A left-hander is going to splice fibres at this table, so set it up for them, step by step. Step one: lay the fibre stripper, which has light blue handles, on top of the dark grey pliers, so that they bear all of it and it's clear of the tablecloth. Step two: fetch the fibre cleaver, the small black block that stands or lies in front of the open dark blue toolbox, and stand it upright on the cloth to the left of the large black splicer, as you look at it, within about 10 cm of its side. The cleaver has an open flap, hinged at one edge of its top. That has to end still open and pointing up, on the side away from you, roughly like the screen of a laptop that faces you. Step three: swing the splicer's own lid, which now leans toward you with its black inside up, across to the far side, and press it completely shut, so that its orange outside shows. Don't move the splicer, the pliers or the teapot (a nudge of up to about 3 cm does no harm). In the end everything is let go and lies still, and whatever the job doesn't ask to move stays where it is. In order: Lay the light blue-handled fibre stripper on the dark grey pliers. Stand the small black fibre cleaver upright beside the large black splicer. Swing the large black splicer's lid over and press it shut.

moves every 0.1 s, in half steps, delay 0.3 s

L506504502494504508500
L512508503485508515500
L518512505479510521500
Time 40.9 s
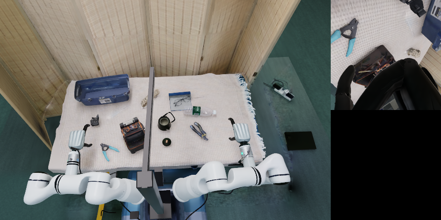C560 R592777377452575546495446584104e610710297 L383778369548572551492446584101e371709289

L518514505477512523500
L520514505474512524500
L520514505474512524500
L522514507475512522500
L520516505474512524500
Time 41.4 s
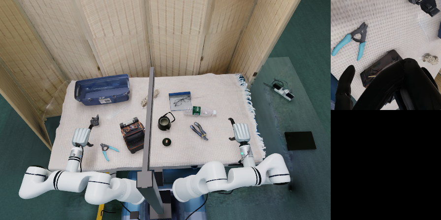C560 R592777377452575546495446584104e610710297 L386781370538586535506460591101e371701293

L520514505476512525500
L520514505476512525500
L520514505474512524500
L522514505475512522500
L522514505477510523500
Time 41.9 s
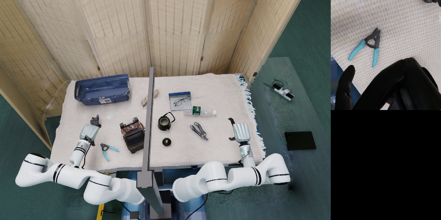C560 R592777377452575546495446584104e610710297 L392785372517598509525487596101e375688303

L520512505479508519500
L516508503483506511500
L510506503487506511500
L510508503487506513500
L514508503485506513500
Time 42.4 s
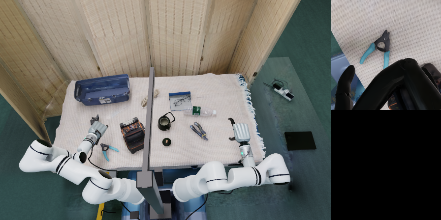C560 R592777377452575546495446584104e610710297 L396788373499600490533510594101e381681312

L512508501489504509500
L512506501492504507500
L508508498492504507500
L508504500494502504500
L502502498
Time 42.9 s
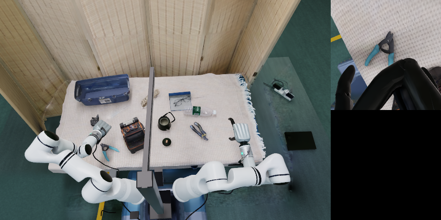C560 R592777377452575546495446584104e610710297 L398790374487597479536524590101e387678319

hold
hold
hold
L500514492504508496493
L503528482508516493493
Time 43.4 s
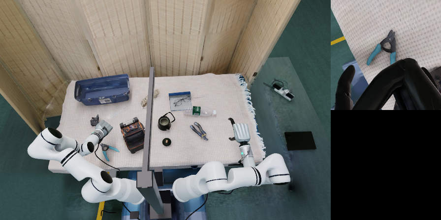C560 R592777377452575546495446584104e610710297 L399790374485596477536527589101e387679319

L506542468511522489500
L510546467513526487500
L508546464513526487500
L510540469513524489500
L509528479510518493500
L509524481506514494500
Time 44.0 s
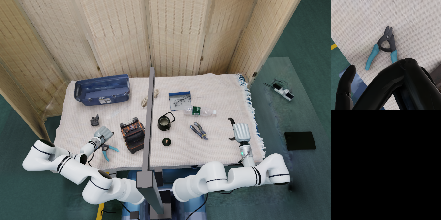C560 R592777377452575546495446584104e610710297 L400799368491599487552516584097e379688312

L507522484506512494500
L505520484504512494500
L505516486504510494500
L505514490504508496500
L504510492502504496500
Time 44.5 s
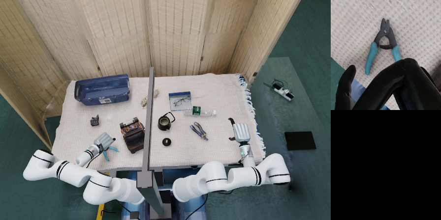C560 R592777377452575546495446584104e610710297 L401806363496600496564506576097e374699307

L504508492502504496500
L505510490502506496500
L505514488502508496500
L504508494
L504504496
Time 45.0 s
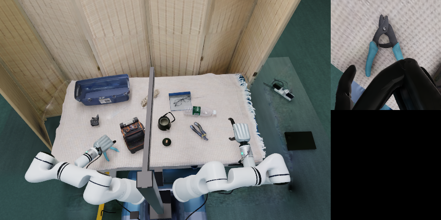C560 R592777377452575546495446584104e610710297 L401808361498600499569502573097e374703306

hold
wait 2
L502506500
L500512500
L500512500
L500512500
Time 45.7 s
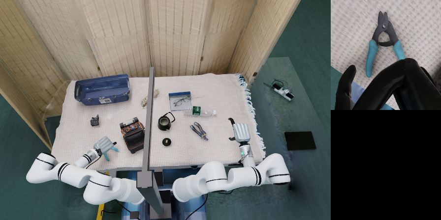C560 R592777377452575546495446584104e610710297 L402810360500600500571500571097e374706306

L500512500
L500510500
L500512500
L500514500
L500512500
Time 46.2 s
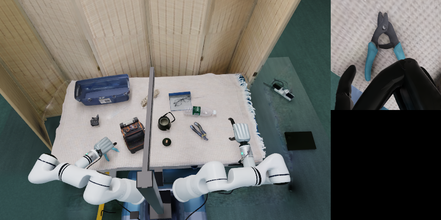C560 R592777377452575546495446584104e610710297 L401813361500600500571500571097e374709306

L500512500
L500514500
L502512500
L500512500
L500512500
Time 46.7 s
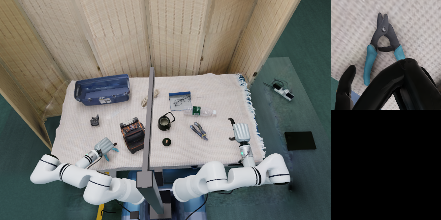C560 R592777377452575546495446584104e610710297 L401816361500600500571500571097e374712306

L500512500
L500512500
L500514500
L500512498
L502508498
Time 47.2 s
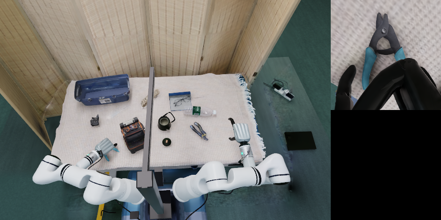C560 R592777377452575546495446584104e610710297 L401819361500600500571500571097e375715307

L502506500
L500506500
L500506500
L502506498
L502508498
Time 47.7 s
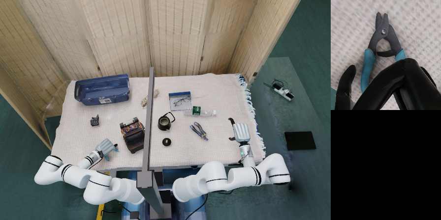C560 R592777377452575546495446584104e610710297 L401821361500600500571500571097e375717307

L500508500
L502506498
L502506498
L500506498
L500500500
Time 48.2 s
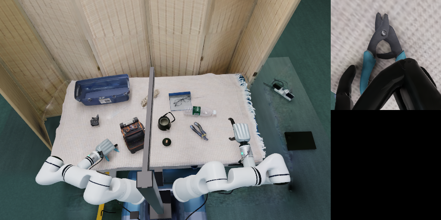C560 R592777377452575546495446584104e610710297 L401823361500600500571500571097e376718307

hold
hold
hold
L500500500500500500470
L500500500500500500470
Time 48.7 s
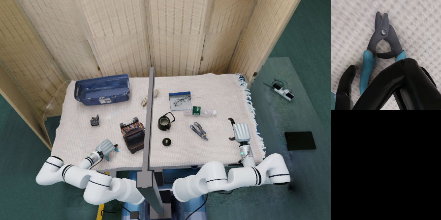C560 R592777377452575546495446584104e610710297 L401823361500600500571500571097e376719307

L502498500502500500491
hold
hold
hold
hold
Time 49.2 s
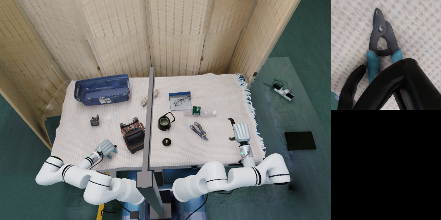C560 R592777377452575546495446584104e610710297 L401823361499600500571500570064e376718306

L500500502500500498492
L500502500500500498492
L500502500500500500482
L502502498500500500486
L500502498498500500488
L500502498498500500488
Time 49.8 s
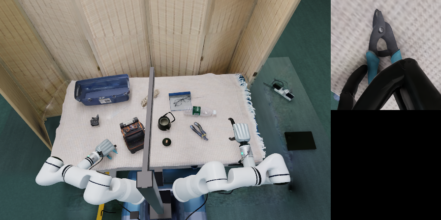C560 R592777377452575546495446584104e610710297 L400822361500600501571499571059e376719306

L500502498500500500488
L500490498
L500478498
L498446502
L498424504
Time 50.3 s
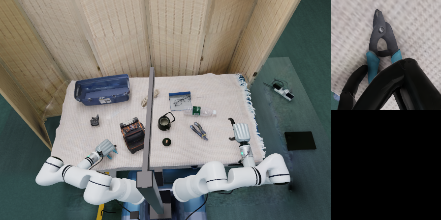C560 R592777377452575546495446584104e610710297 L401822361500600501571499571059e375717306

L496448508
L496482506
hold
hold
hold
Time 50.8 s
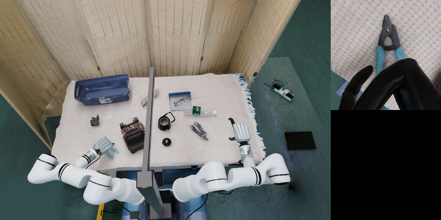C560 R592777377452575546495446584104e610710297 L401812361500600500571500571041e374707306

hold
L502506506498498502531
L503516510498496502531
L505522510498494502516
L505526510496494502505
L506524508496494500500
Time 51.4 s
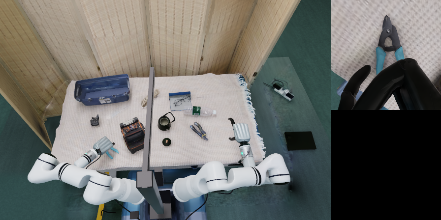C560 R592777377452575546495446584104e610710297 L401813362499600500570501572064e374708307

L504522506
L500516502
L500514500
L500514498
L500516498
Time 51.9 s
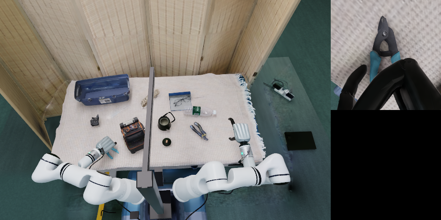C560 R592777377452575546495446584104e610710297 L402818363498600498567503574065e375712308

L500512498
L502510498
L500512498
L500508498
L500504498
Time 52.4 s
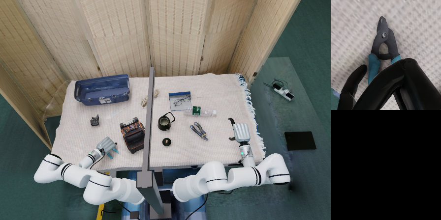C560 R592777377452575546495446584104e610710297 L401821363498600498567503574065e375715308

hold
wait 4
L500502498500500500494
L500504498500500500494
hold
hold
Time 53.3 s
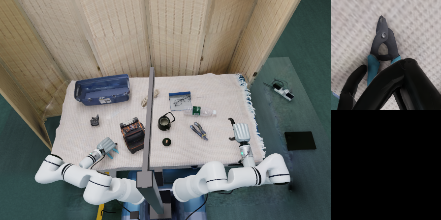C560 R592777377452575546495446584104e610710297 L402822363499600498567503574065e376716308

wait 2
L500510500
L500514500
L500510498
L500506496
L498504496
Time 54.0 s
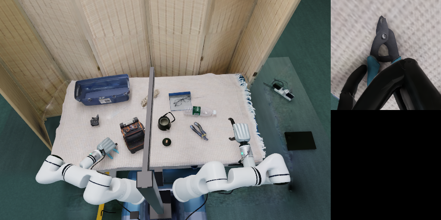C560 R592777377452575546495446584104e610710297 L402823364499600499567502574063e376717308

L498502496
L498502496
L498504496
L498504498
L500506498
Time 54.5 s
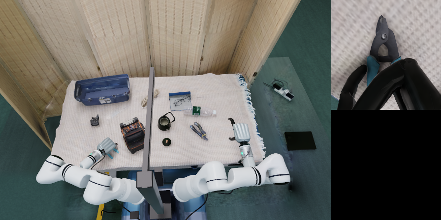C560 R592777377452575546495446584104e610710297 L402823364499600499567502574063e376718308

L500506498
L498506498
L500500500
hold
L500498500
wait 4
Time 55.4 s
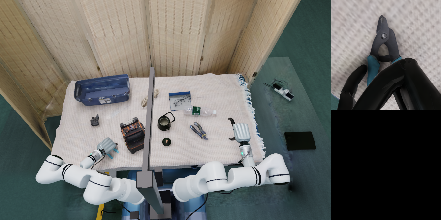C560 R592777377452575546495446584104e610710297 L402823363499600498567503574063e376717308

hold
L500500500502500500492
L500502500502500498492
hold
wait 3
L500512500
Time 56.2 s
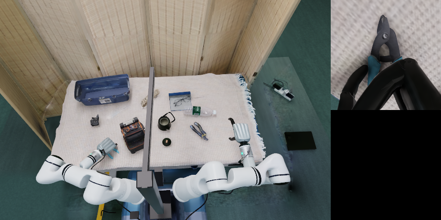C560 R592777377452575546495446584104e610710297 L402823363499600498567502574057e376718308

L500514500
L500512496498500500488
L500506494496500502488
L500506496496500502490
L500506496496500502491
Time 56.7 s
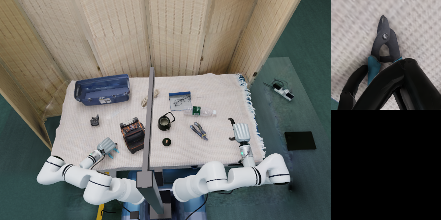C560 R592777377452575546495446584104e610710297 L402823364500600500567500574057e376719307

L500506496498500500491
L500506496
L500504496
L500502496
L500502496
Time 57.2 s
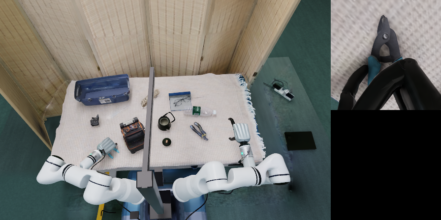C560 R592777377452575546495446584104e610710297 L401823364499600500567501574056e376719308

L500500500
hold
hold
hold
hold
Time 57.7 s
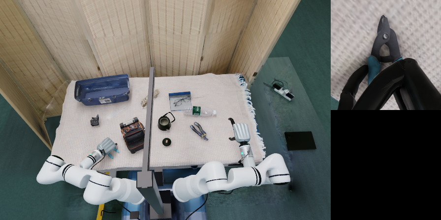C560 R592777377452575546495446584104e610710297 L402823364499600499567501574056e376718308

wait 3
L500496500
L500490500
L500476500
L500464504
L498446506
L498434506
L498456508
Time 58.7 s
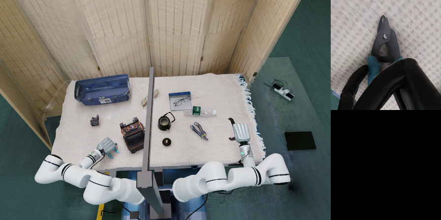C560 R592777377452575546495446584104e610710297 L402821363499600498567502574056e375715308

L498484506
L500496504
L500496504
L500496504
L500496504
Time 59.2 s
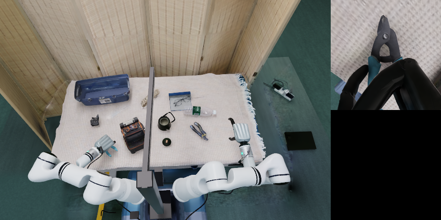C560 R592777377452575546495446584104e610710297 L401811364499600498567502574056e374704307

L502498504
L502498502
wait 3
L512468501502502500490
L526436500502506500490
L532408502502508500490
L534398502500508502490
L536392502500510502490
L536392502500510502490
L548410501500512502490
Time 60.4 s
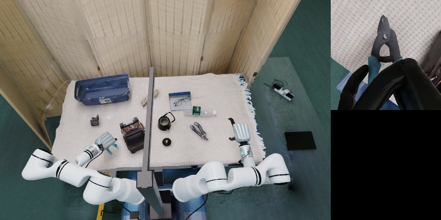C560 R592777377452575546495446584104e610710297 L408797363500600499570501571056e375694307

L562428500502516502490
L570462498500518500490
L570486498500518500490
L572496498500516500490
L546498497498510500490
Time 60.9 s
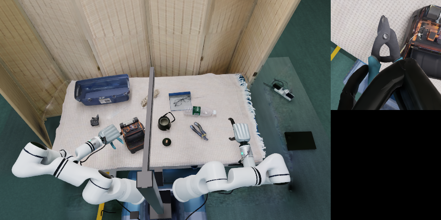C560 R592777377452575546495446584104e610710297 L421775364499600500578501563056e382672305

L546500497498510500490
L558504498500512500490
L578500497498516498490
L550502497496510500490
L550500497498512500490
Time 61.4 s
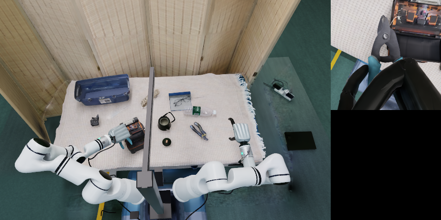C560 R592777377452575546495446584104e610710297 L436774364498600501585501552056e384672309

L562504496500514500490
L576500495500518498490
L550502495496510498490
L550502497498512500490
L562502498498514500490
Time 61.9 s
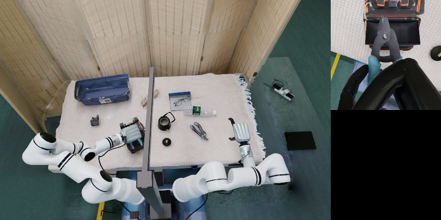C560 R592777377452575546495446584104e610710297 L453774363499600500592501540056e387675317

L574500497500516500490
L548502499500510500490
L550502495498510500490
L562502498498514500490
L576500497498518500490
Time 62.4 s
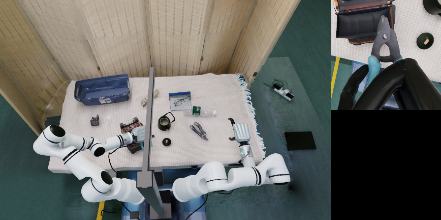C560 R592777377452575546495446584104e610710297 L466773363499600501595501530056e392677325

L548502497498512500490
L550502497500512500490
L560504498500514500490
L576500495500518500490
L548502497498512500490
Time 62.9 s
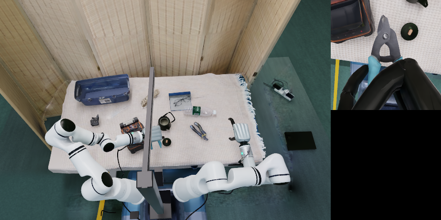C560 R592777377452575546495446584104e610710297 L481774363499600500598501519056e400679333

L548502497498512500490
L560506498500514502490
L576504495500518500490
L546504495498510500490
L536524496500510500490
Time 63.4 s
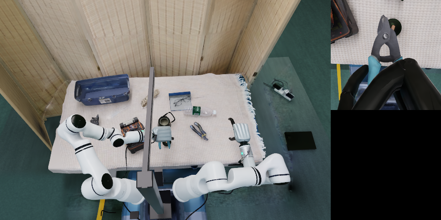C560 R592777377452575546495446584104e610710297 L497774363499600501600501506056e409682340

L544544499500510502490
L544544495498510502490
L532552494500508500490
L524566495500508500490
L520574493498506502490
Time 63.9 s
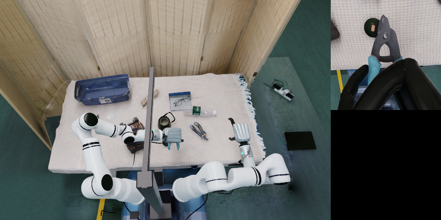C560 R592777377452575546495446584104e610710297 L510780363499600500600501496056e418690345

L512548497
L514548495498504500490
L518564499500504500490
L520574495500508502490
L514550493
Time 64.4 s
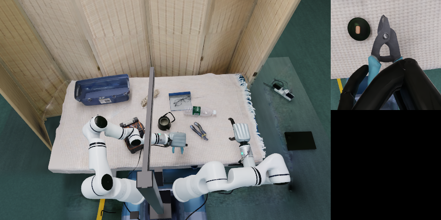C560 R592777377452575546495446584104e610710297 L515792362499600500600501492056e423702348

L512548499504506500490
L516558499
L514560495500506502490
L512542493
L508532496
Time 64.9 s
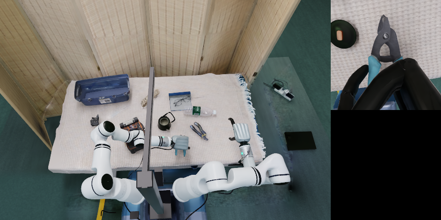C560 R592777377452575546495446584104e610710297 L519807363500600501599500489056e428715348

L504532496
L502530496
L502524496
L502518496
L500516498
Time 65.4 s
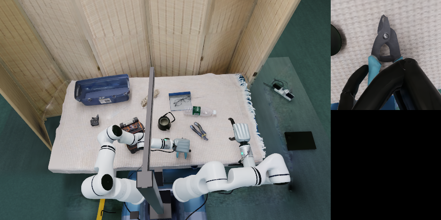C560 R592777377452575546495446584104e610710297 L522817362499600501599501487056e435722346

L500516498
L498514498
L498512498
L498512498
L498510498
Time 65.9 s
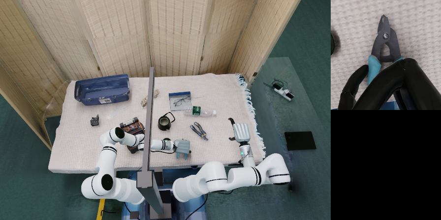C560 R592777377452575546495446584104e610710297 L523821362499600500599501486056e437725345

L498508498
L498504500500502500523
L498504498500502500523
L498502498500500500511
L496504498500500502505
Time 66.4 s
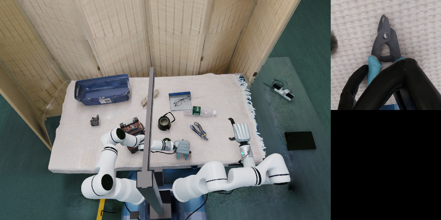C560 R592777377452575546495446584104e610710297 L523822362499600500599501486057e437726345

hold
hold
hold
hold
hold
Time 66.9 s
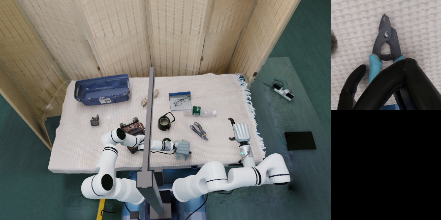C560 R592777377452575546495446584104e610710297 L522822362499600500599501486067e437726345

hold
R482508495498490494471 L500476500
R462518492499482488471 L500452500
R453522489499478486489 L500432506500496498500
R449524489497476486500 L496428508500494500500
R457520489497480488500 L494438506498492500500
R461520490497480490500 L492438506498492500500
R461520490497480488500 L488434503496490502500
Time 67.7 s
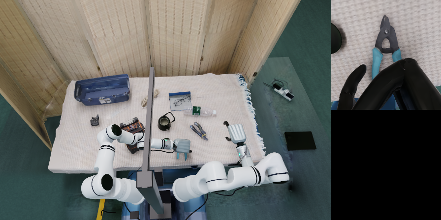C560 R584781376454580538478448582074e609711299 L522811362499600501599501486067e432718347

R457520489499480486500 L490426507496488500500
R470514492498486494500 L494454502496490500500
R470516492496486494500 L490456505498490500500
R464520492499482488500 L482444503498490502500
R457520489499478488500 L483432513500488500500
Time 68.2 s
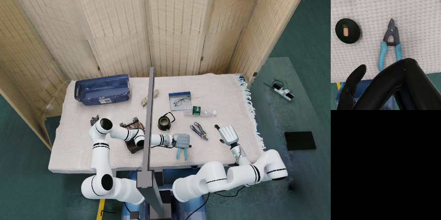C560 R574785373456585530461452578074e609711303 L520795363499600500600501493067e426705348

R455522489497478486500 L465448518500484500500
R453522489497478484500 L447462523500480502500
R457520489497480488500 L447472523498480502500
R463518490497480490500 L444478525498480502500
R461520490497480488500 L436486526498478502500
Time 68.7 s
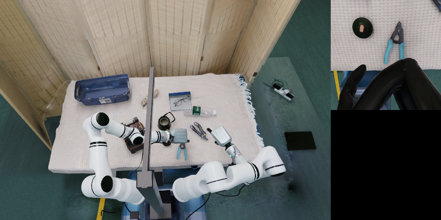C560 R566789371461589522444458572074e608711306 L514783365498600498600502504067e426690347

R459520489499480486500 L428490528500476502500
R472512492498488492500 L455494519500484502500
R473512490496488492500 L455498517498484502500
R467518490497482488500 L443498521498482500500
R461520490497478488500 L428500526498476502500
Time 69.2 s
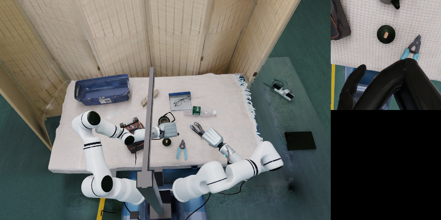C560 R556794369468594515429466562074e606710312 L499779370497600497598504521068e420681343

R474514492498486492500 L455500517500484502500
R472514492498488492500 L455502515500486502500
R465518490499484490500 L441502518498482502500
R457518487497480488500 L426504526498476502500
R473514490498486492500 L453502515500484500500
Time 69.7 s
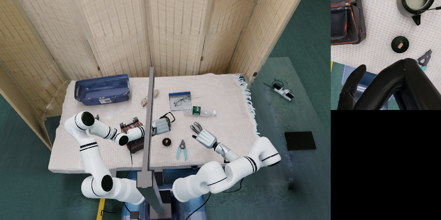C560 R548798367476597510418474551074e604709317 L486778375496600495593505536068e415678340

R474512492498486492500 L453504513498484500500
R467518490497482488500 L441502518498482502500
R457518489497480488500 L426502526498476504500
R474514492498488492500 L453502515498484502500
R474514492498488494500 L455502513498486500500
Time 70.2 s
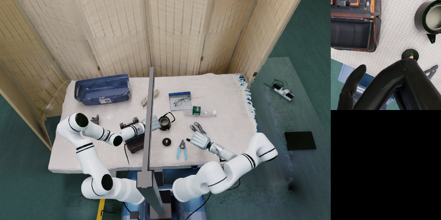C560 R539802365483598505410483539074e602709322 L471779380496600493586507551068e409677337

R468518492499484490500 L441502518498482500500
R460520492499482488500 L426504526500476502500
R474514494498488492500 L453504515500484502500
R480514497498492496500 L453502515498484502500
R480520495498492494500 L439500522498480502500
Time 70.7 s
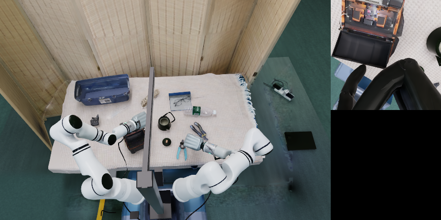C560 R531806363492600502404492526074e598708328 L456779385496600491576509564068e405675334

R476522495498490494500 L424502527498476504500
R482514497498492496500 L453504513498486502500
R486514499500494496500 L453504513500486502500
R484518497500494496500 L441504518498480502500
R482522497498494496500 L424502525498476502500
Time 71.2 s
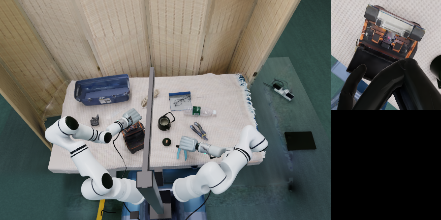C560 R527810362496600500402496519074e595710332 L444779390496599489565511575068e403674332

R488514499 L453502515500486502500
R492510500500496498500 L451504513498486502500
R492508500 L441502518498480502500
R492508500 L424502523498476502500
R494506500 L455504513498486500500
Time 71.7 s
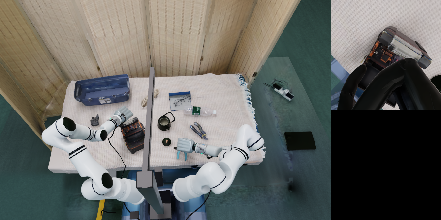C560 R524814361499600500401499515074e593712334 L431780394497599487554512583068e401673330

L459504512500488502500
L455504511498486502500
L453502513498484502500
L465502510498488500500
L473502508500490500500
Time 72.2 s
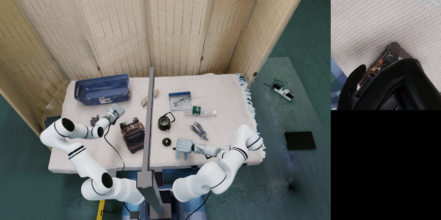C560 R523815361500600500401500514074e592714334 L419780398498599486542513590068e400673330

L480502505500494502500
L482504503498494502500
L486502505
L486502505500496500500
L486502503500496500500
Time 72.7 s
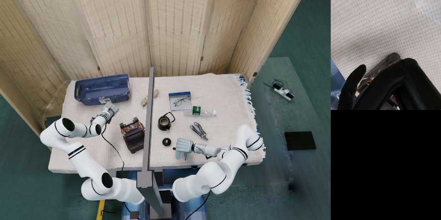C560 R523815361500600500401500514074e592714334 L410780401498599485533514593068e400673330

L486504503500494500500
L486504503
L492502502
hold
hold
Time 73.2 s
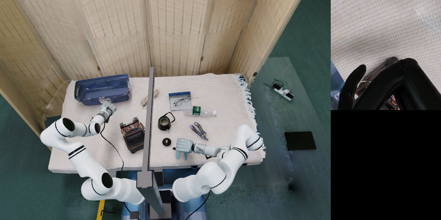C560 R523815361500600500401500514074e592714334 L407780402498599485529514595068e400673330

hold
R500506500500498500494
R500512500500498500494
R498510498
R498510496
R500512496
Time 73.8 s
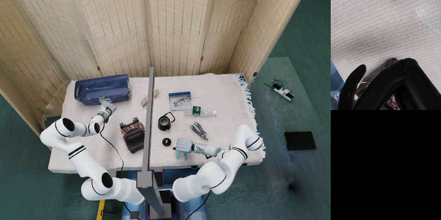C560 R523816362500600500401500514071e592714334 L407780402498599485529515595068e400674330

R500510496
R500512496
R500514496
R500510494
R500510496
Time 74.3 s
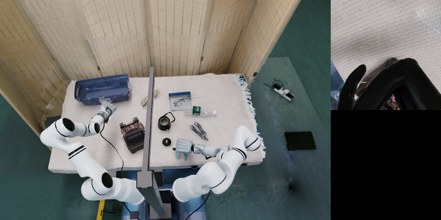C560 R522818362500600500401500514071e591717335 L407780402498599485529515595068e400674330

R500514498
R500512496
R500506494
R500506496
R500506496
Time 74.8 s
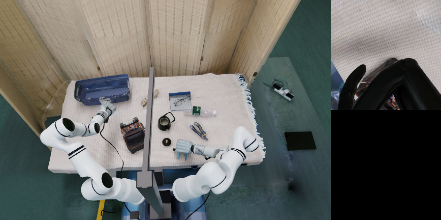C560 R522821362500600500401500514071e590719335 L407780402498599485529515595068e400674330

R500506496
R500506496
R500506496
R500506496
R500500500
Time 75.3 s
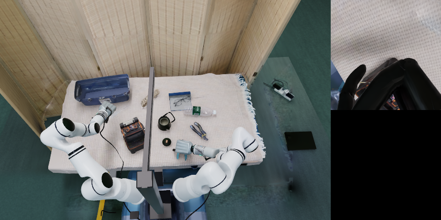C560 R522823362500600500401500514071e590721334 L407780402498599485529515595068e400674330

hold
R502500498
R502498498
hold
R502498498500500500488
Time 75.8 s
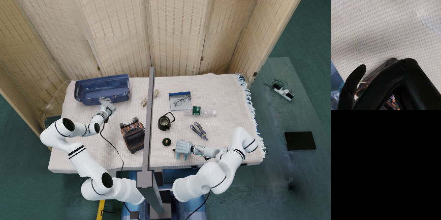C560 R522823362500600500401499513071e590721335 L407780402498599485529515595068e400674330

R502502500500500500488
hold
hold
hold
hold
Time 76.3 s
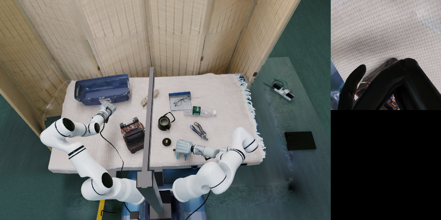C560 R522823362500600500401500514057e590721334 L407780402498599485529515595068e400674330

hold
R500510498
R500514498
R500516498e496516498
R500512498
R500522500500500498487e494518498
R500514498500500498487
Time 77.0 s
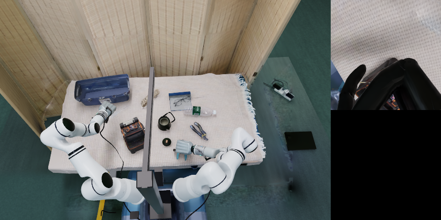C560 R522822361498600500401498513057e590722334 L407780402498599485529515595068e400674330

R500522500500500498494e494518500
R504520494496500496494
R512528495496502494494e496512498
R508518493496500496504
R513512491496500494500
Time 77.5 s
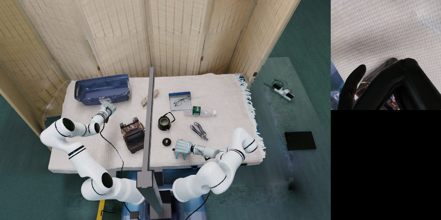C560 R521822363497600502401497513053e590722334 L407780402498599485529515595068e400674330

R513508491496500492500
R513506491496500494500
R500500500500500500500
R500500500
hold
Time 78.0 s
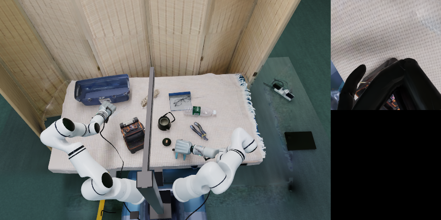C560 R521822362498600501401497513053e590722334 L407780402498599485529515595068e400674330

hold
hold
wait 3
R500500500500500498516
R500500500500500498516
R502500500498500500508
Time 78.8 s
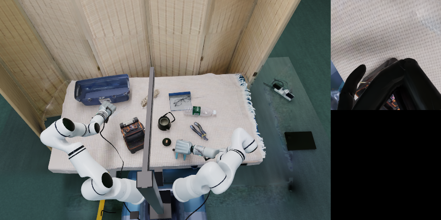C560 R521822362497600502401497513053e590722334 L407780402498599485529515595068e400674330

hold
hold
hold
R498500496498500496500
R496502492496502492500
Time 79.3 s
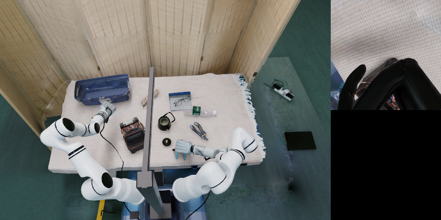C560 R521823362498600501401498513057e590721334 L407780402498599485529515595068e400674330

R496500496496502494500
hold
hold
hold
hold
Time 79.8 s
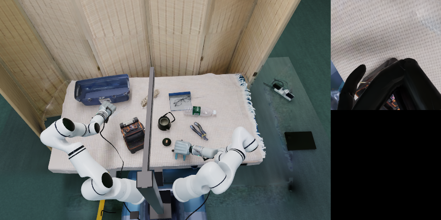C560 R521823361502600500401502513057e590720335 L407780402498599485529515595068e400674330

R500504502
hold
hold
hold
R502508498
R502508498
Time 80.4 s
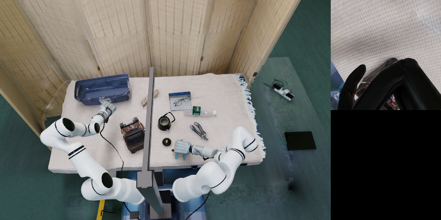C560 R521823361502600500401502514057e590720335 L407780402498599485529515595068e400674330

R502508496
R504506494
R504506494
R504506494
R504506494
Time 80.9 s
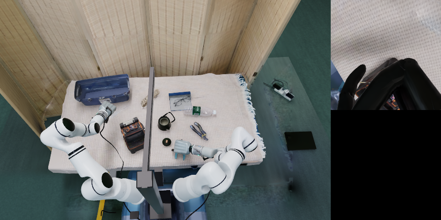C560 R520823362501600500401501514057e589721335 L407780402498599485529515595069e400674330

R504506494
R504506494
R504506494
R504508494
R504508494
R500500500500500500500
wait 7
R500494500
R500488500
R496488500500500498513
R490488497500500496513
R490494497498500498508
R496498502
R500504504
R498508502
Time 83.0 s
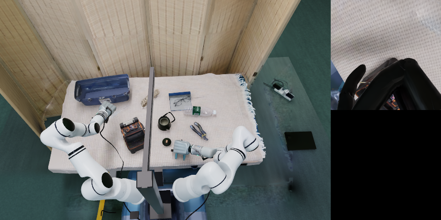C560 R519821360503600499401503513066e590719335 L407780402498599485529515595069e400674330

R496506500
hold
hold
hold
hold
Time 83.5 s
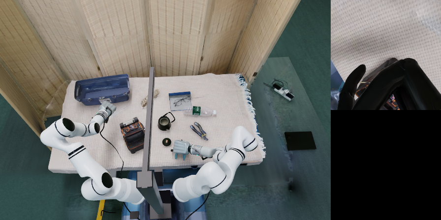C560 R520823361504600499401504514066e589720335 L407780402498599485529515595069e400674330

hold
hold
hold
hold
R500502500
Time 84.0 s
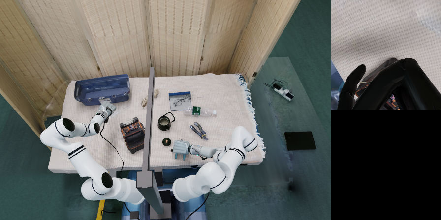C560 R519822361503600499401503513066e589720335 L407780402498599485529515595069e400674330

R500506500
R500508500
R500508498
R500508498
R500506498
R500500498
hold
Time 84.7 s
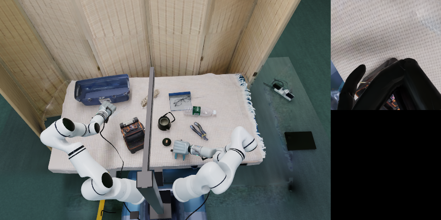C560 R519823361502600500401502514066e589721335 L407780402498599485529515595069e400674330

hold
R502502500
R502504500
R500500500
hold
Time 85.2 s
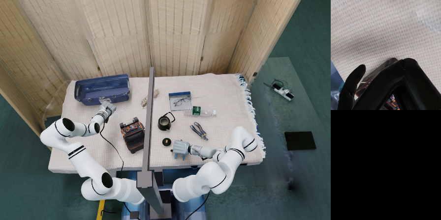C560 R519823361503600499401503514066e589721335 L407780402498599485529515595069e400674330

hold
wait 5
R500500500500500500488
R500502500500500500488
R500502500500500500495
hold
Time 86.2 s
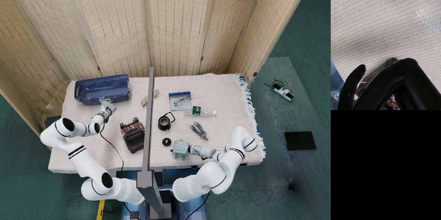C560 R519823361503600499401503513066e589721335 L407780402498599485529515595069e400674330

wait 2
R500502500
hold
R502502500500500500485
R502502500500500500485
R502502500500500500490
R502502500500500500490
R502502500500500500490
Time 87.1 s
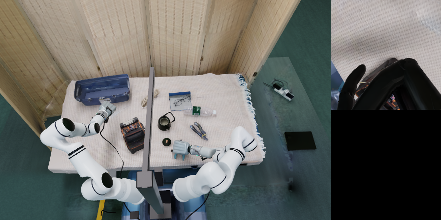C560 R519823361503600499401503513057e589721335 L407780402498599485529515595069e400674330

hold
hold
hold
hold
R500500500
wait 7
R500496500
R500490500
R500476500
R498462504
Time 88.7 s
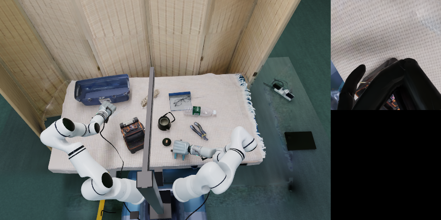C560 R519823361503600499401503513057e589720335 L407780402498599485529515595069e400674330

R496444508
R496432506
R496454508
R498482506
R498496502
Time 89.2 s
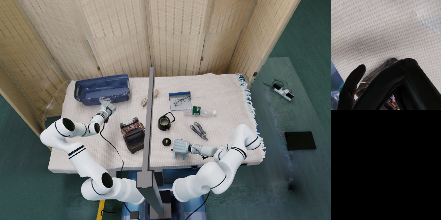C560 R519815360504600498401504513057e591714335 L407780402498599485529515595069e400674330

R496494504
R496494504
R496496504
R496496502
R498496502
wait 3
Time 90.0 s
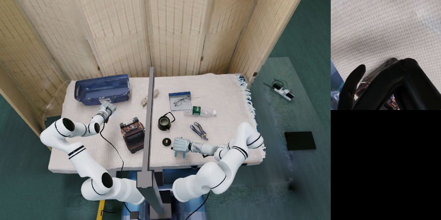C560 R519812361503600499401503513057e592710335 L407780402498599485529515595069e400674330

hold
R517498519500508500490
R534496540500516500490
R547496555500522500490
R549496555500522500490
R539498542502516500490
R537498544502516500490
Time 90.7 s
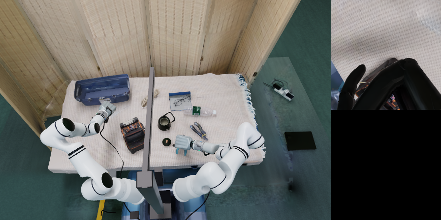C560 R523811366502600498402503521057e593709335 L407780402498599485529515595069e400674330

R543498551500520500490
R537498544500518498490
R538502540500516498490
R543508547500518500490
R534508536500512500490
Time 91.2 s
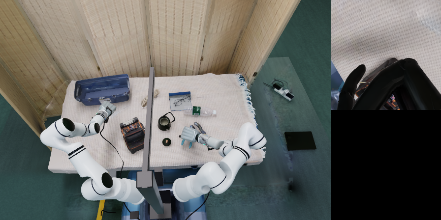C560 R533810378502600499407502536057e594708334 L407780402498599485529515595069e400674330

R528508534500510500490
R532508538500512498490
R530508532500512498490
R522506525500510500490
R520508525500508500490
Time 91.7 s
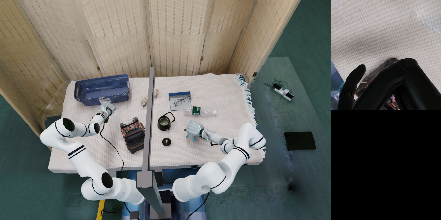C560 R544811390502600498413503549057e593709334 L407780402498599485529515595069e400674330

R521506523500508500490
R515506517
R511504513500504500490
R507504508
R507504508498504500490
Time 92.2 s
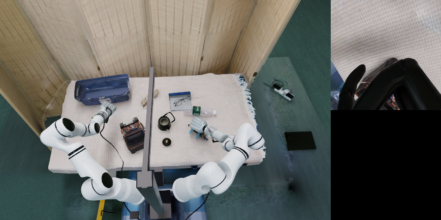C560 R549813396502600498417502555057e593710334 L407780402498599485529515595069e400674330

R509504511
R509506509500504500490
R509506509
R506504504
hold
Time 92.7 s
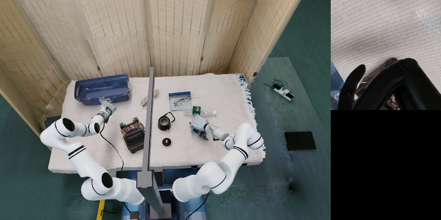C560 R551813398502600498418502557057e592711335 L407780402498599485529515595069e400674330

R500502496
R500502498
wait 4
R498508500
R498512500
R496514498
R498514498
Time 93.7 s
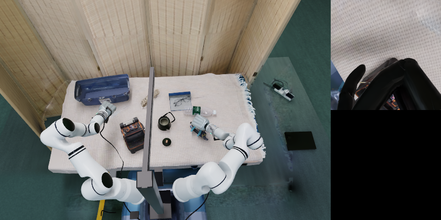C560 R551814399502600498419502558057e592712335 L407780402498599485529515595069e400674330

R498516498
R498514500
R500510500
R500508500
R502506498
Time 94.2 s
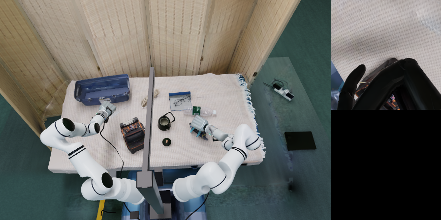C560 R551817399502600498418502558057e591715335 L407780402498599485529515595069e400674330

R500506498
R502506500
R500506500
R500506498
R500506498
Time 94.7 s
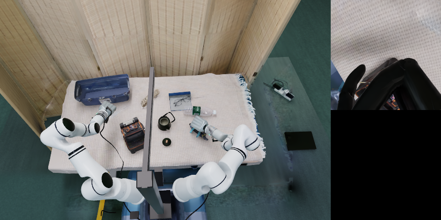C560 R550819399502600498418502558057e591717335 L407780402498599485529515595069e400674330

R500500500
hold
hold
hold
R502500500500500500524
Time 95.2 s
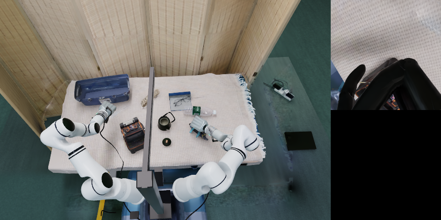C560 R550819399501600499418502558057e590717335 L407780402498599485529515595069e400674330

R502500500500500500524
R502500500500500500513
R500502500500500500505
hold
hold
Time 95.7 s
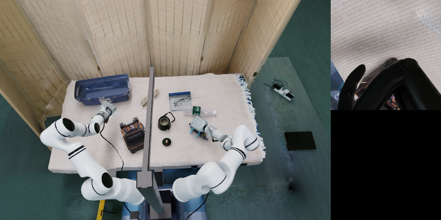C560 R550819399501600498418502558067e590717335 L407780402498599485529515595069e400674330

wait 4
R500482498 L484500505500490496516
R500464498 L465502512502480492516
R508444502502504502500 L447502517503474488510
R514436503504506506500 L441502516503470486500
R533440490507514512500 L441502518505470486500
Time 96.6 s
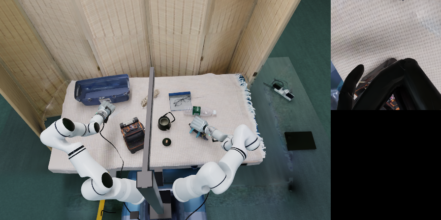C560 R550818398501600498418502557068e591715335 L405780403501599486525514596078e400674330

R547444483509520517500 L447504517505472486500
R539464484505516514500 L463504508503482490500
R539462486507516514500 L465502510502482492500
R543456479511520519500 L459504514503478490500
R545462483509520517500 L461504512502480492500
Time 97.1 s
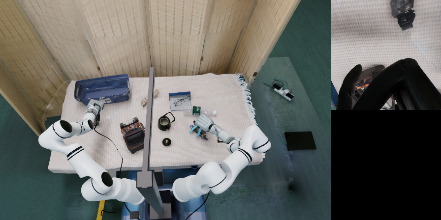C560 R557804395492600502425492566068e599707327 L390780407516598492501508600081e396678329

R545462483509520519500 L464522506500482492500
R549454479511520521500 L463536508501480490500
R545462481507518514500 L470536506500484492500
R539464482507516514500 L476546507500486492500
R541460482509518517500 L474560506502486492500
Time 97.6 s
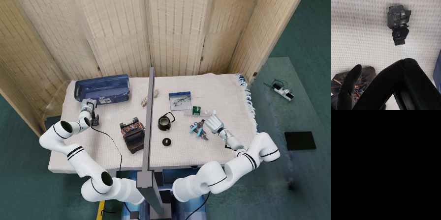C560 R566795390478597511438477575068e604705318 L381782411523597498486506599082e395681330

R543464481509518515500 L478566503500486494500
R529474488505512510500 L482558503500488494500
R518482495504508506500 L484546505502490494500
R512486499504506504500 L484540501500492496500
R512488499504504504500 L490534503500494496500
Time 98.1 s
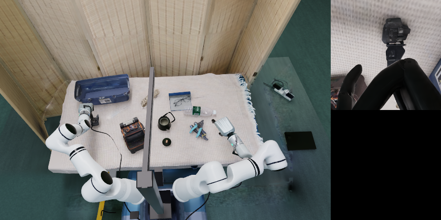C560 R576788385468592520453466581068e608704309 L374795413529596503473506596082e394693333

R510488501 L494526502
R508492500502502502500 L496520500
R504494500 L496516502500496498500
R502496502 L496514502
R502496504 L496516500
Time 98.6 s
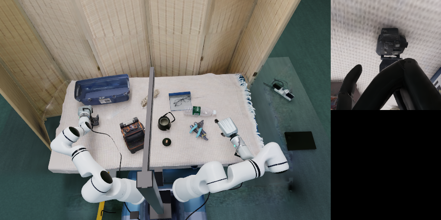C560 R579785383465591523457462582068e608704307 L370803414532595505468506595082e393703334

R502496504 L494516500500496498500
R502496502 L496516500
R502496502 L498512500
L500506498
hold
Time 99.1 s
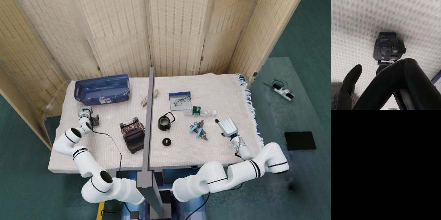C560 R579785383465591523457462582068e608704307 L369807414532594507465505594082e394706335

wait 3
L502514500
L502528498
L504536496
L502536498
L502532498
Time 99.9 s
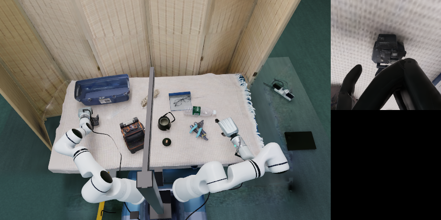C560 R579785384465591524458462582068e608704307 L369809414533594507465505594082e394709335

L502534496
L500526498
L500520498
L500510500
L502504500
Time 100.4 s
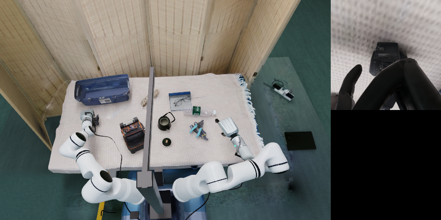C560 R579785384465591524458462582068e608704307 L369817414533594507465505594082e395717334

L500500500500500500460
L500500500500500500460
L500500500500500500460
L500500500500500500460
L500500500500500500460
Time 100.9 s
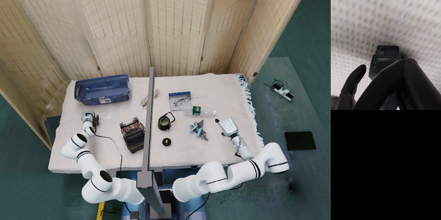C560 R579785384465591524458462582068e608704307 L369819414533594507465506594060e396719334

L500500500500500500460
L500490500
L500480500
L496462504
L494448506
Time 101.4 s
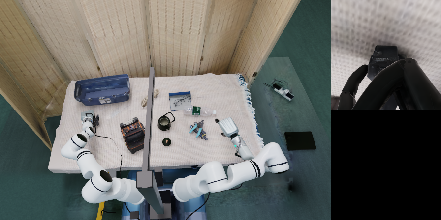C560 R579785384465591524458462582068e608704307 L370819414533594506465506594060e395718334

L494462506
L494482506
L496496502
L496498502
L496496502
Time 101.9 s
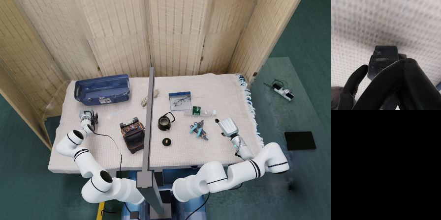C560 R579785384465591524458462582068e608704307 L370812414533594506465506594060e395711335

L496496502
L498498502
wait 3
L513500489500488500490
L524500475500476500490
L536500466500468498490
L536496464502462500490
L540498460502460500490
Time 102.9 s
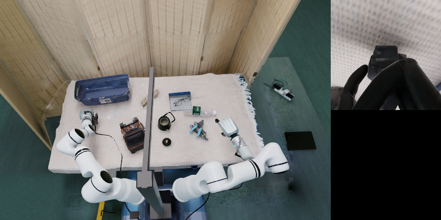C560 R579785384465591524458462582068e608704307 L371812412532594508460506592060e397710336

L543502459500460500490
L543504457500460500490
L547502459500462498490
L547504457498462498490
L547502457500460500490
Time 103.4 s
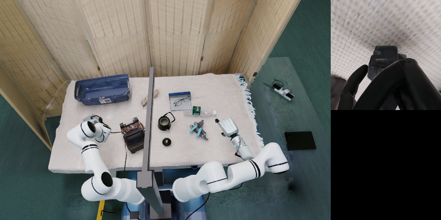C560 R579785384465591524458462582068e608704307 L380811402527594519432505573060e409706344

L547504459500460500490
L547504457500462498490
L545504457500462498490
L545504457500460500490
L547504457500462500490
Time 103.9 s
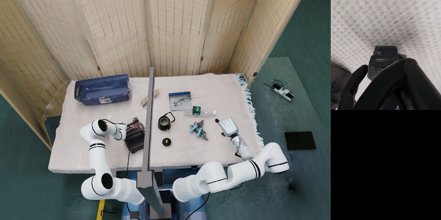C560 R579785384465591524458462582068e608704307 L391812391519594527411505545060e421709347

L547504455498462500490
L543504459500464500490
L536506464500470498490
L528506472500478498490
L519510481500484500490
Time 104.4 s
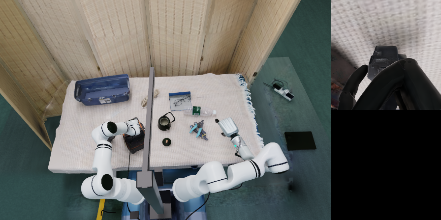C560 R579785384465591524458462582068e608704307 L402812381509594533401505511060e430715348

L517514485500486500490
L515516487498490500490
L508510493
L504510496
L502512498
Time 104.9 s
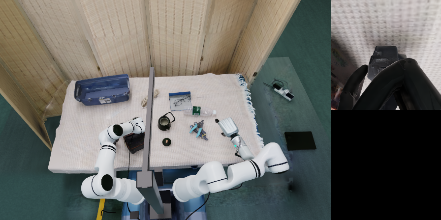C560 R579785384465591524458462582069e608704307 L408815375503594533400505493060e436721347

L502512498
L500512500
L500512500
L500512500
L500512500
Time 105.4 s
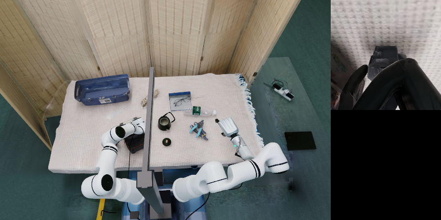C560 R579785384465591524458462582069e608704307 L408817374503594533400505493060e438724346

L500508500
hold
L498502500500500500533
L498502500500500500533
L500502500500500500524
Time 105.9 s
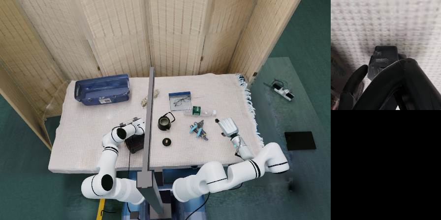C560 R579785384465591524458462582069e608704307 L408818374503594533400505493060e439726345

L502502498500500498506
hold
hold
hold
hold
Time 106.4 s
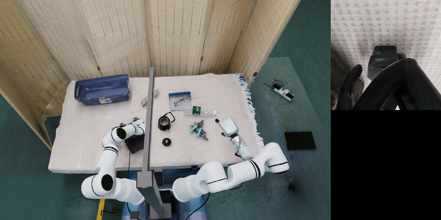C560 R579785384465591524458462582069e608704307 L408818374503594533400506493081e438725345

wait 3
L499482482
L500466464
L498440460498500502517
L502424462498502504517
L507404478498508506510
L512394495498510506500
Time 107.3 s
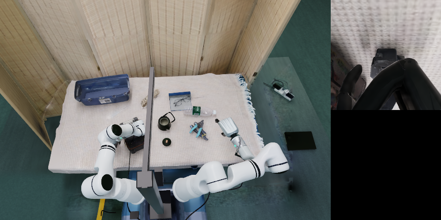C560 R579785384465591524458462582069e608704307 L409813368503594533400506492088e434717347

L516390505500510506500
L520392505498512506500
L528418508495518510500
L536446508495524514500
L546476507493530516500
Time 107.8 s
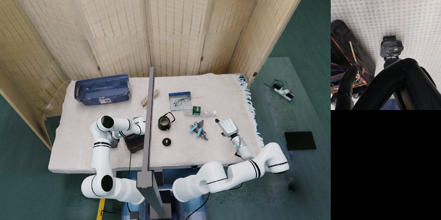C560 R579785384465591524458462582069e608704307 L412790366501595531400502500095e431701349

L552492509493534518500e582500495
L554500509493534518500e589504489
L552500509491534517500
L550500509491534519500
L549498511493534520500
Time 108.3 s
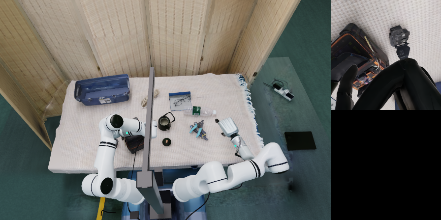C560 R579785384465591524458462582069e608704307 L423780368496596526404489526095e445697347

L551498511493536520500
L551498511495536520500e572510468
L549508511495534520500e572516464
L549520511493532518500
L538536508495526514500
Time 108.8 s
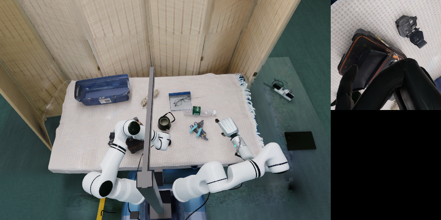C560 R579785384465591524458462582069e608704307 L435780370488597521418479553095e460702343

L524542507497518510500
L512534505498510506500
L506528506
L502526506
L498524502
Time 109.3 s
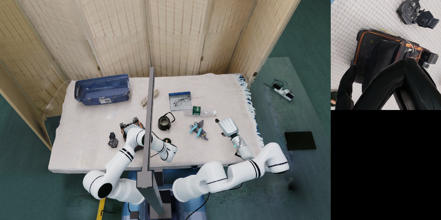C560 R579785384465591524458462582069e608704307 L445788372482596520434473570095e472710336

L496518502
L498516502e509512491
L498512502e511506491
L500510502
L500510502
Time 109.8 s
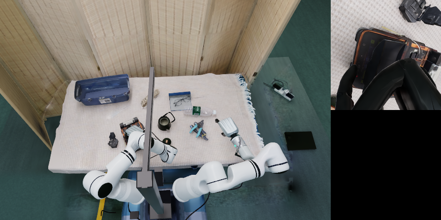C560 R579785384465591524458462582069e608704307 L445794373481596520435473571095e474716334

L500514502
L498510502
L498504502
hold
hold
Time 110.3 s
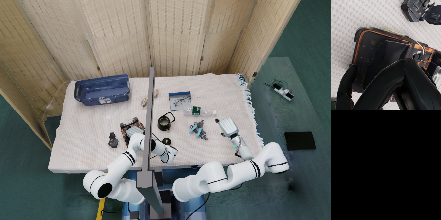C560 R579785384465591524458462582069e608704307 L445797373481596520435473571095e475718333

hold
L493496512
L489494521
L488480525
L491468523
L488456529
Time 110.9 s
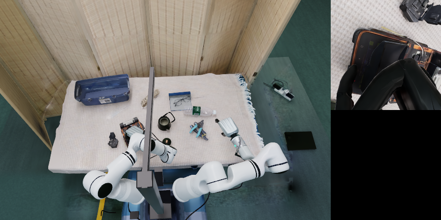C560 R579785384465591524458462582069e608704307 L444796375481596520435472571095e474717333

L486452535
L481452549
L477456557
L474472561
L475486555
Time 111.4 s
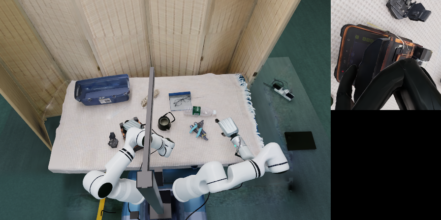C560 R579785384465591524458462582069e608704307 L440787382481596520435473571095e470710337

L481494541
L484502533
L486508529e481518509
L489510523
L493508518
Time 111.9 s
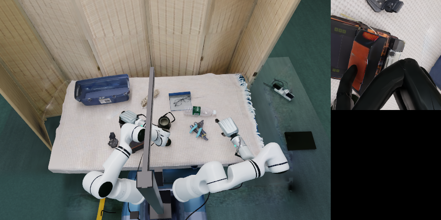C560 R579785384465591524458462582069e608704307 L435783394481596520435472571095e466708341

L497506512
L496506508
L496508508
L495510510
L495512510
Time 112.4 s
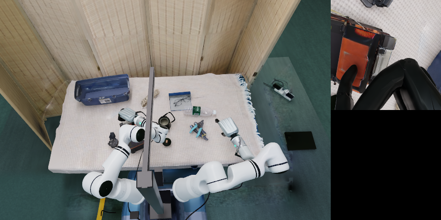C560 R579785384465591524458462582069e608704307 L433785399481596520435472571095e463711342

L496508508
L498504504
hold
hold
hold
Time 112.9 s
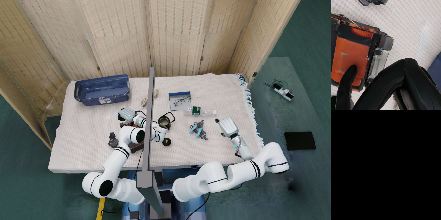C560 R579785384465591524458462582069e608704307 L432787401481596520435472571095e463714341

L498506500
L498510502
L500514502
L500514502
L500514500
L498514500
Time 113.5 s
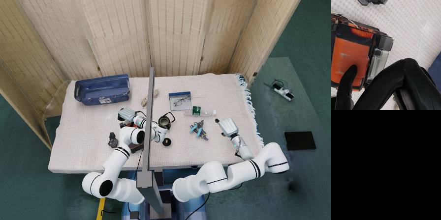C560 R579785384465591524458462582069e608704307 L432789401481596520435472571095e463715341

L500500500
L500500500500500500500
hold
hold
hold
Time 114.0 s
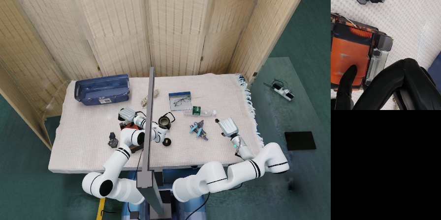C560 R579785384465591524458462582069e608704307 L432790402480596521435471571095e463717340

hold
L500480498
L498458498498502498500
L485442491504508494500
L469442482508512493500
L452452471508516494500
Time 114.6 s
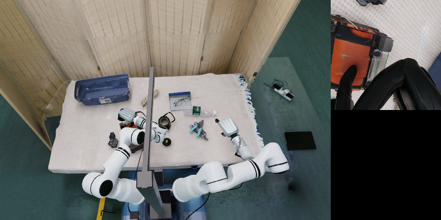C560 R579785384465591524458462582069e608704307 L431786401481596520436472571095e461712342

L444462471510520493500
L450474471506516494500
L450474471508516496500e447472509
L448474469512520495500e441480508
L448476469508518494500
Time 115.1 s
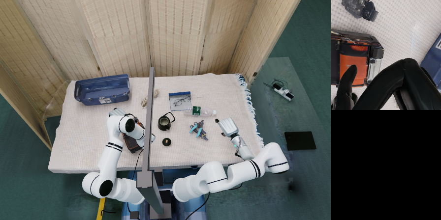C560 R579785384465591524458462582069e608704307 L421777394492595530444471578095e451694346

L457478475506516496500
L463480480508512496500
L467486482506510496500
L475488486504510498500
L479488489504508498500
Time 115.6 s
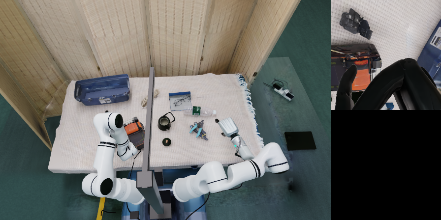C560 R579785384465591524458462582069e608704307 L410772387502592538454467582096e441691347

L484490493504504498500
L488492493502504498500
L490494493
L486492493504504498500
L486492493504504498500
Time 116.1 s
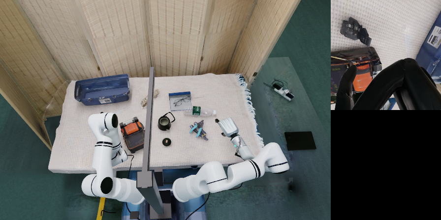C560 R579785384465591524458462582069e608704307 L405770384507591541458466584096e436692348

L487494491502504500500e508508500
L494496496e514504501
hold
hold
hold
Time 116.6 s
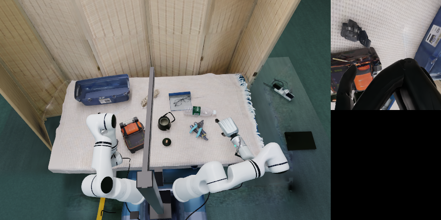C560 R579785384465591524458462582069e608704307 L402769382509590542460464584096e434693348

hold
hold
hold
hold
hold
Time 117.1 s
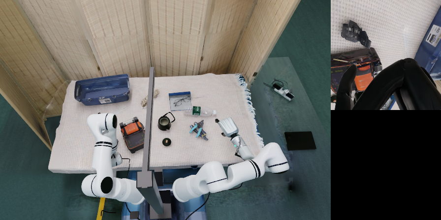C560 R579785384465591524458462582069e608704307 L402768382509590542460464585096e435694348

hold
hold
hold
hold
hold
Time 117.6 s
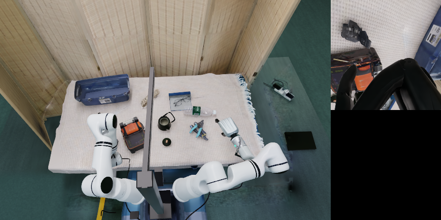C560 R579785384465591524458462582069e608704307 L402768382509590542460464585096e435694348

hold
hold
hold
hold
hold
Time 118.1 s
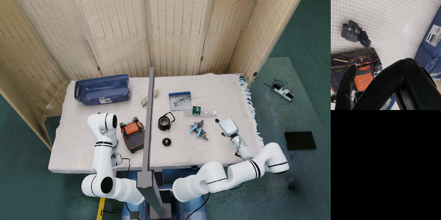C560 R579785384465591524458462582069e608704307 L402768382509590542460464585096e435694348

done
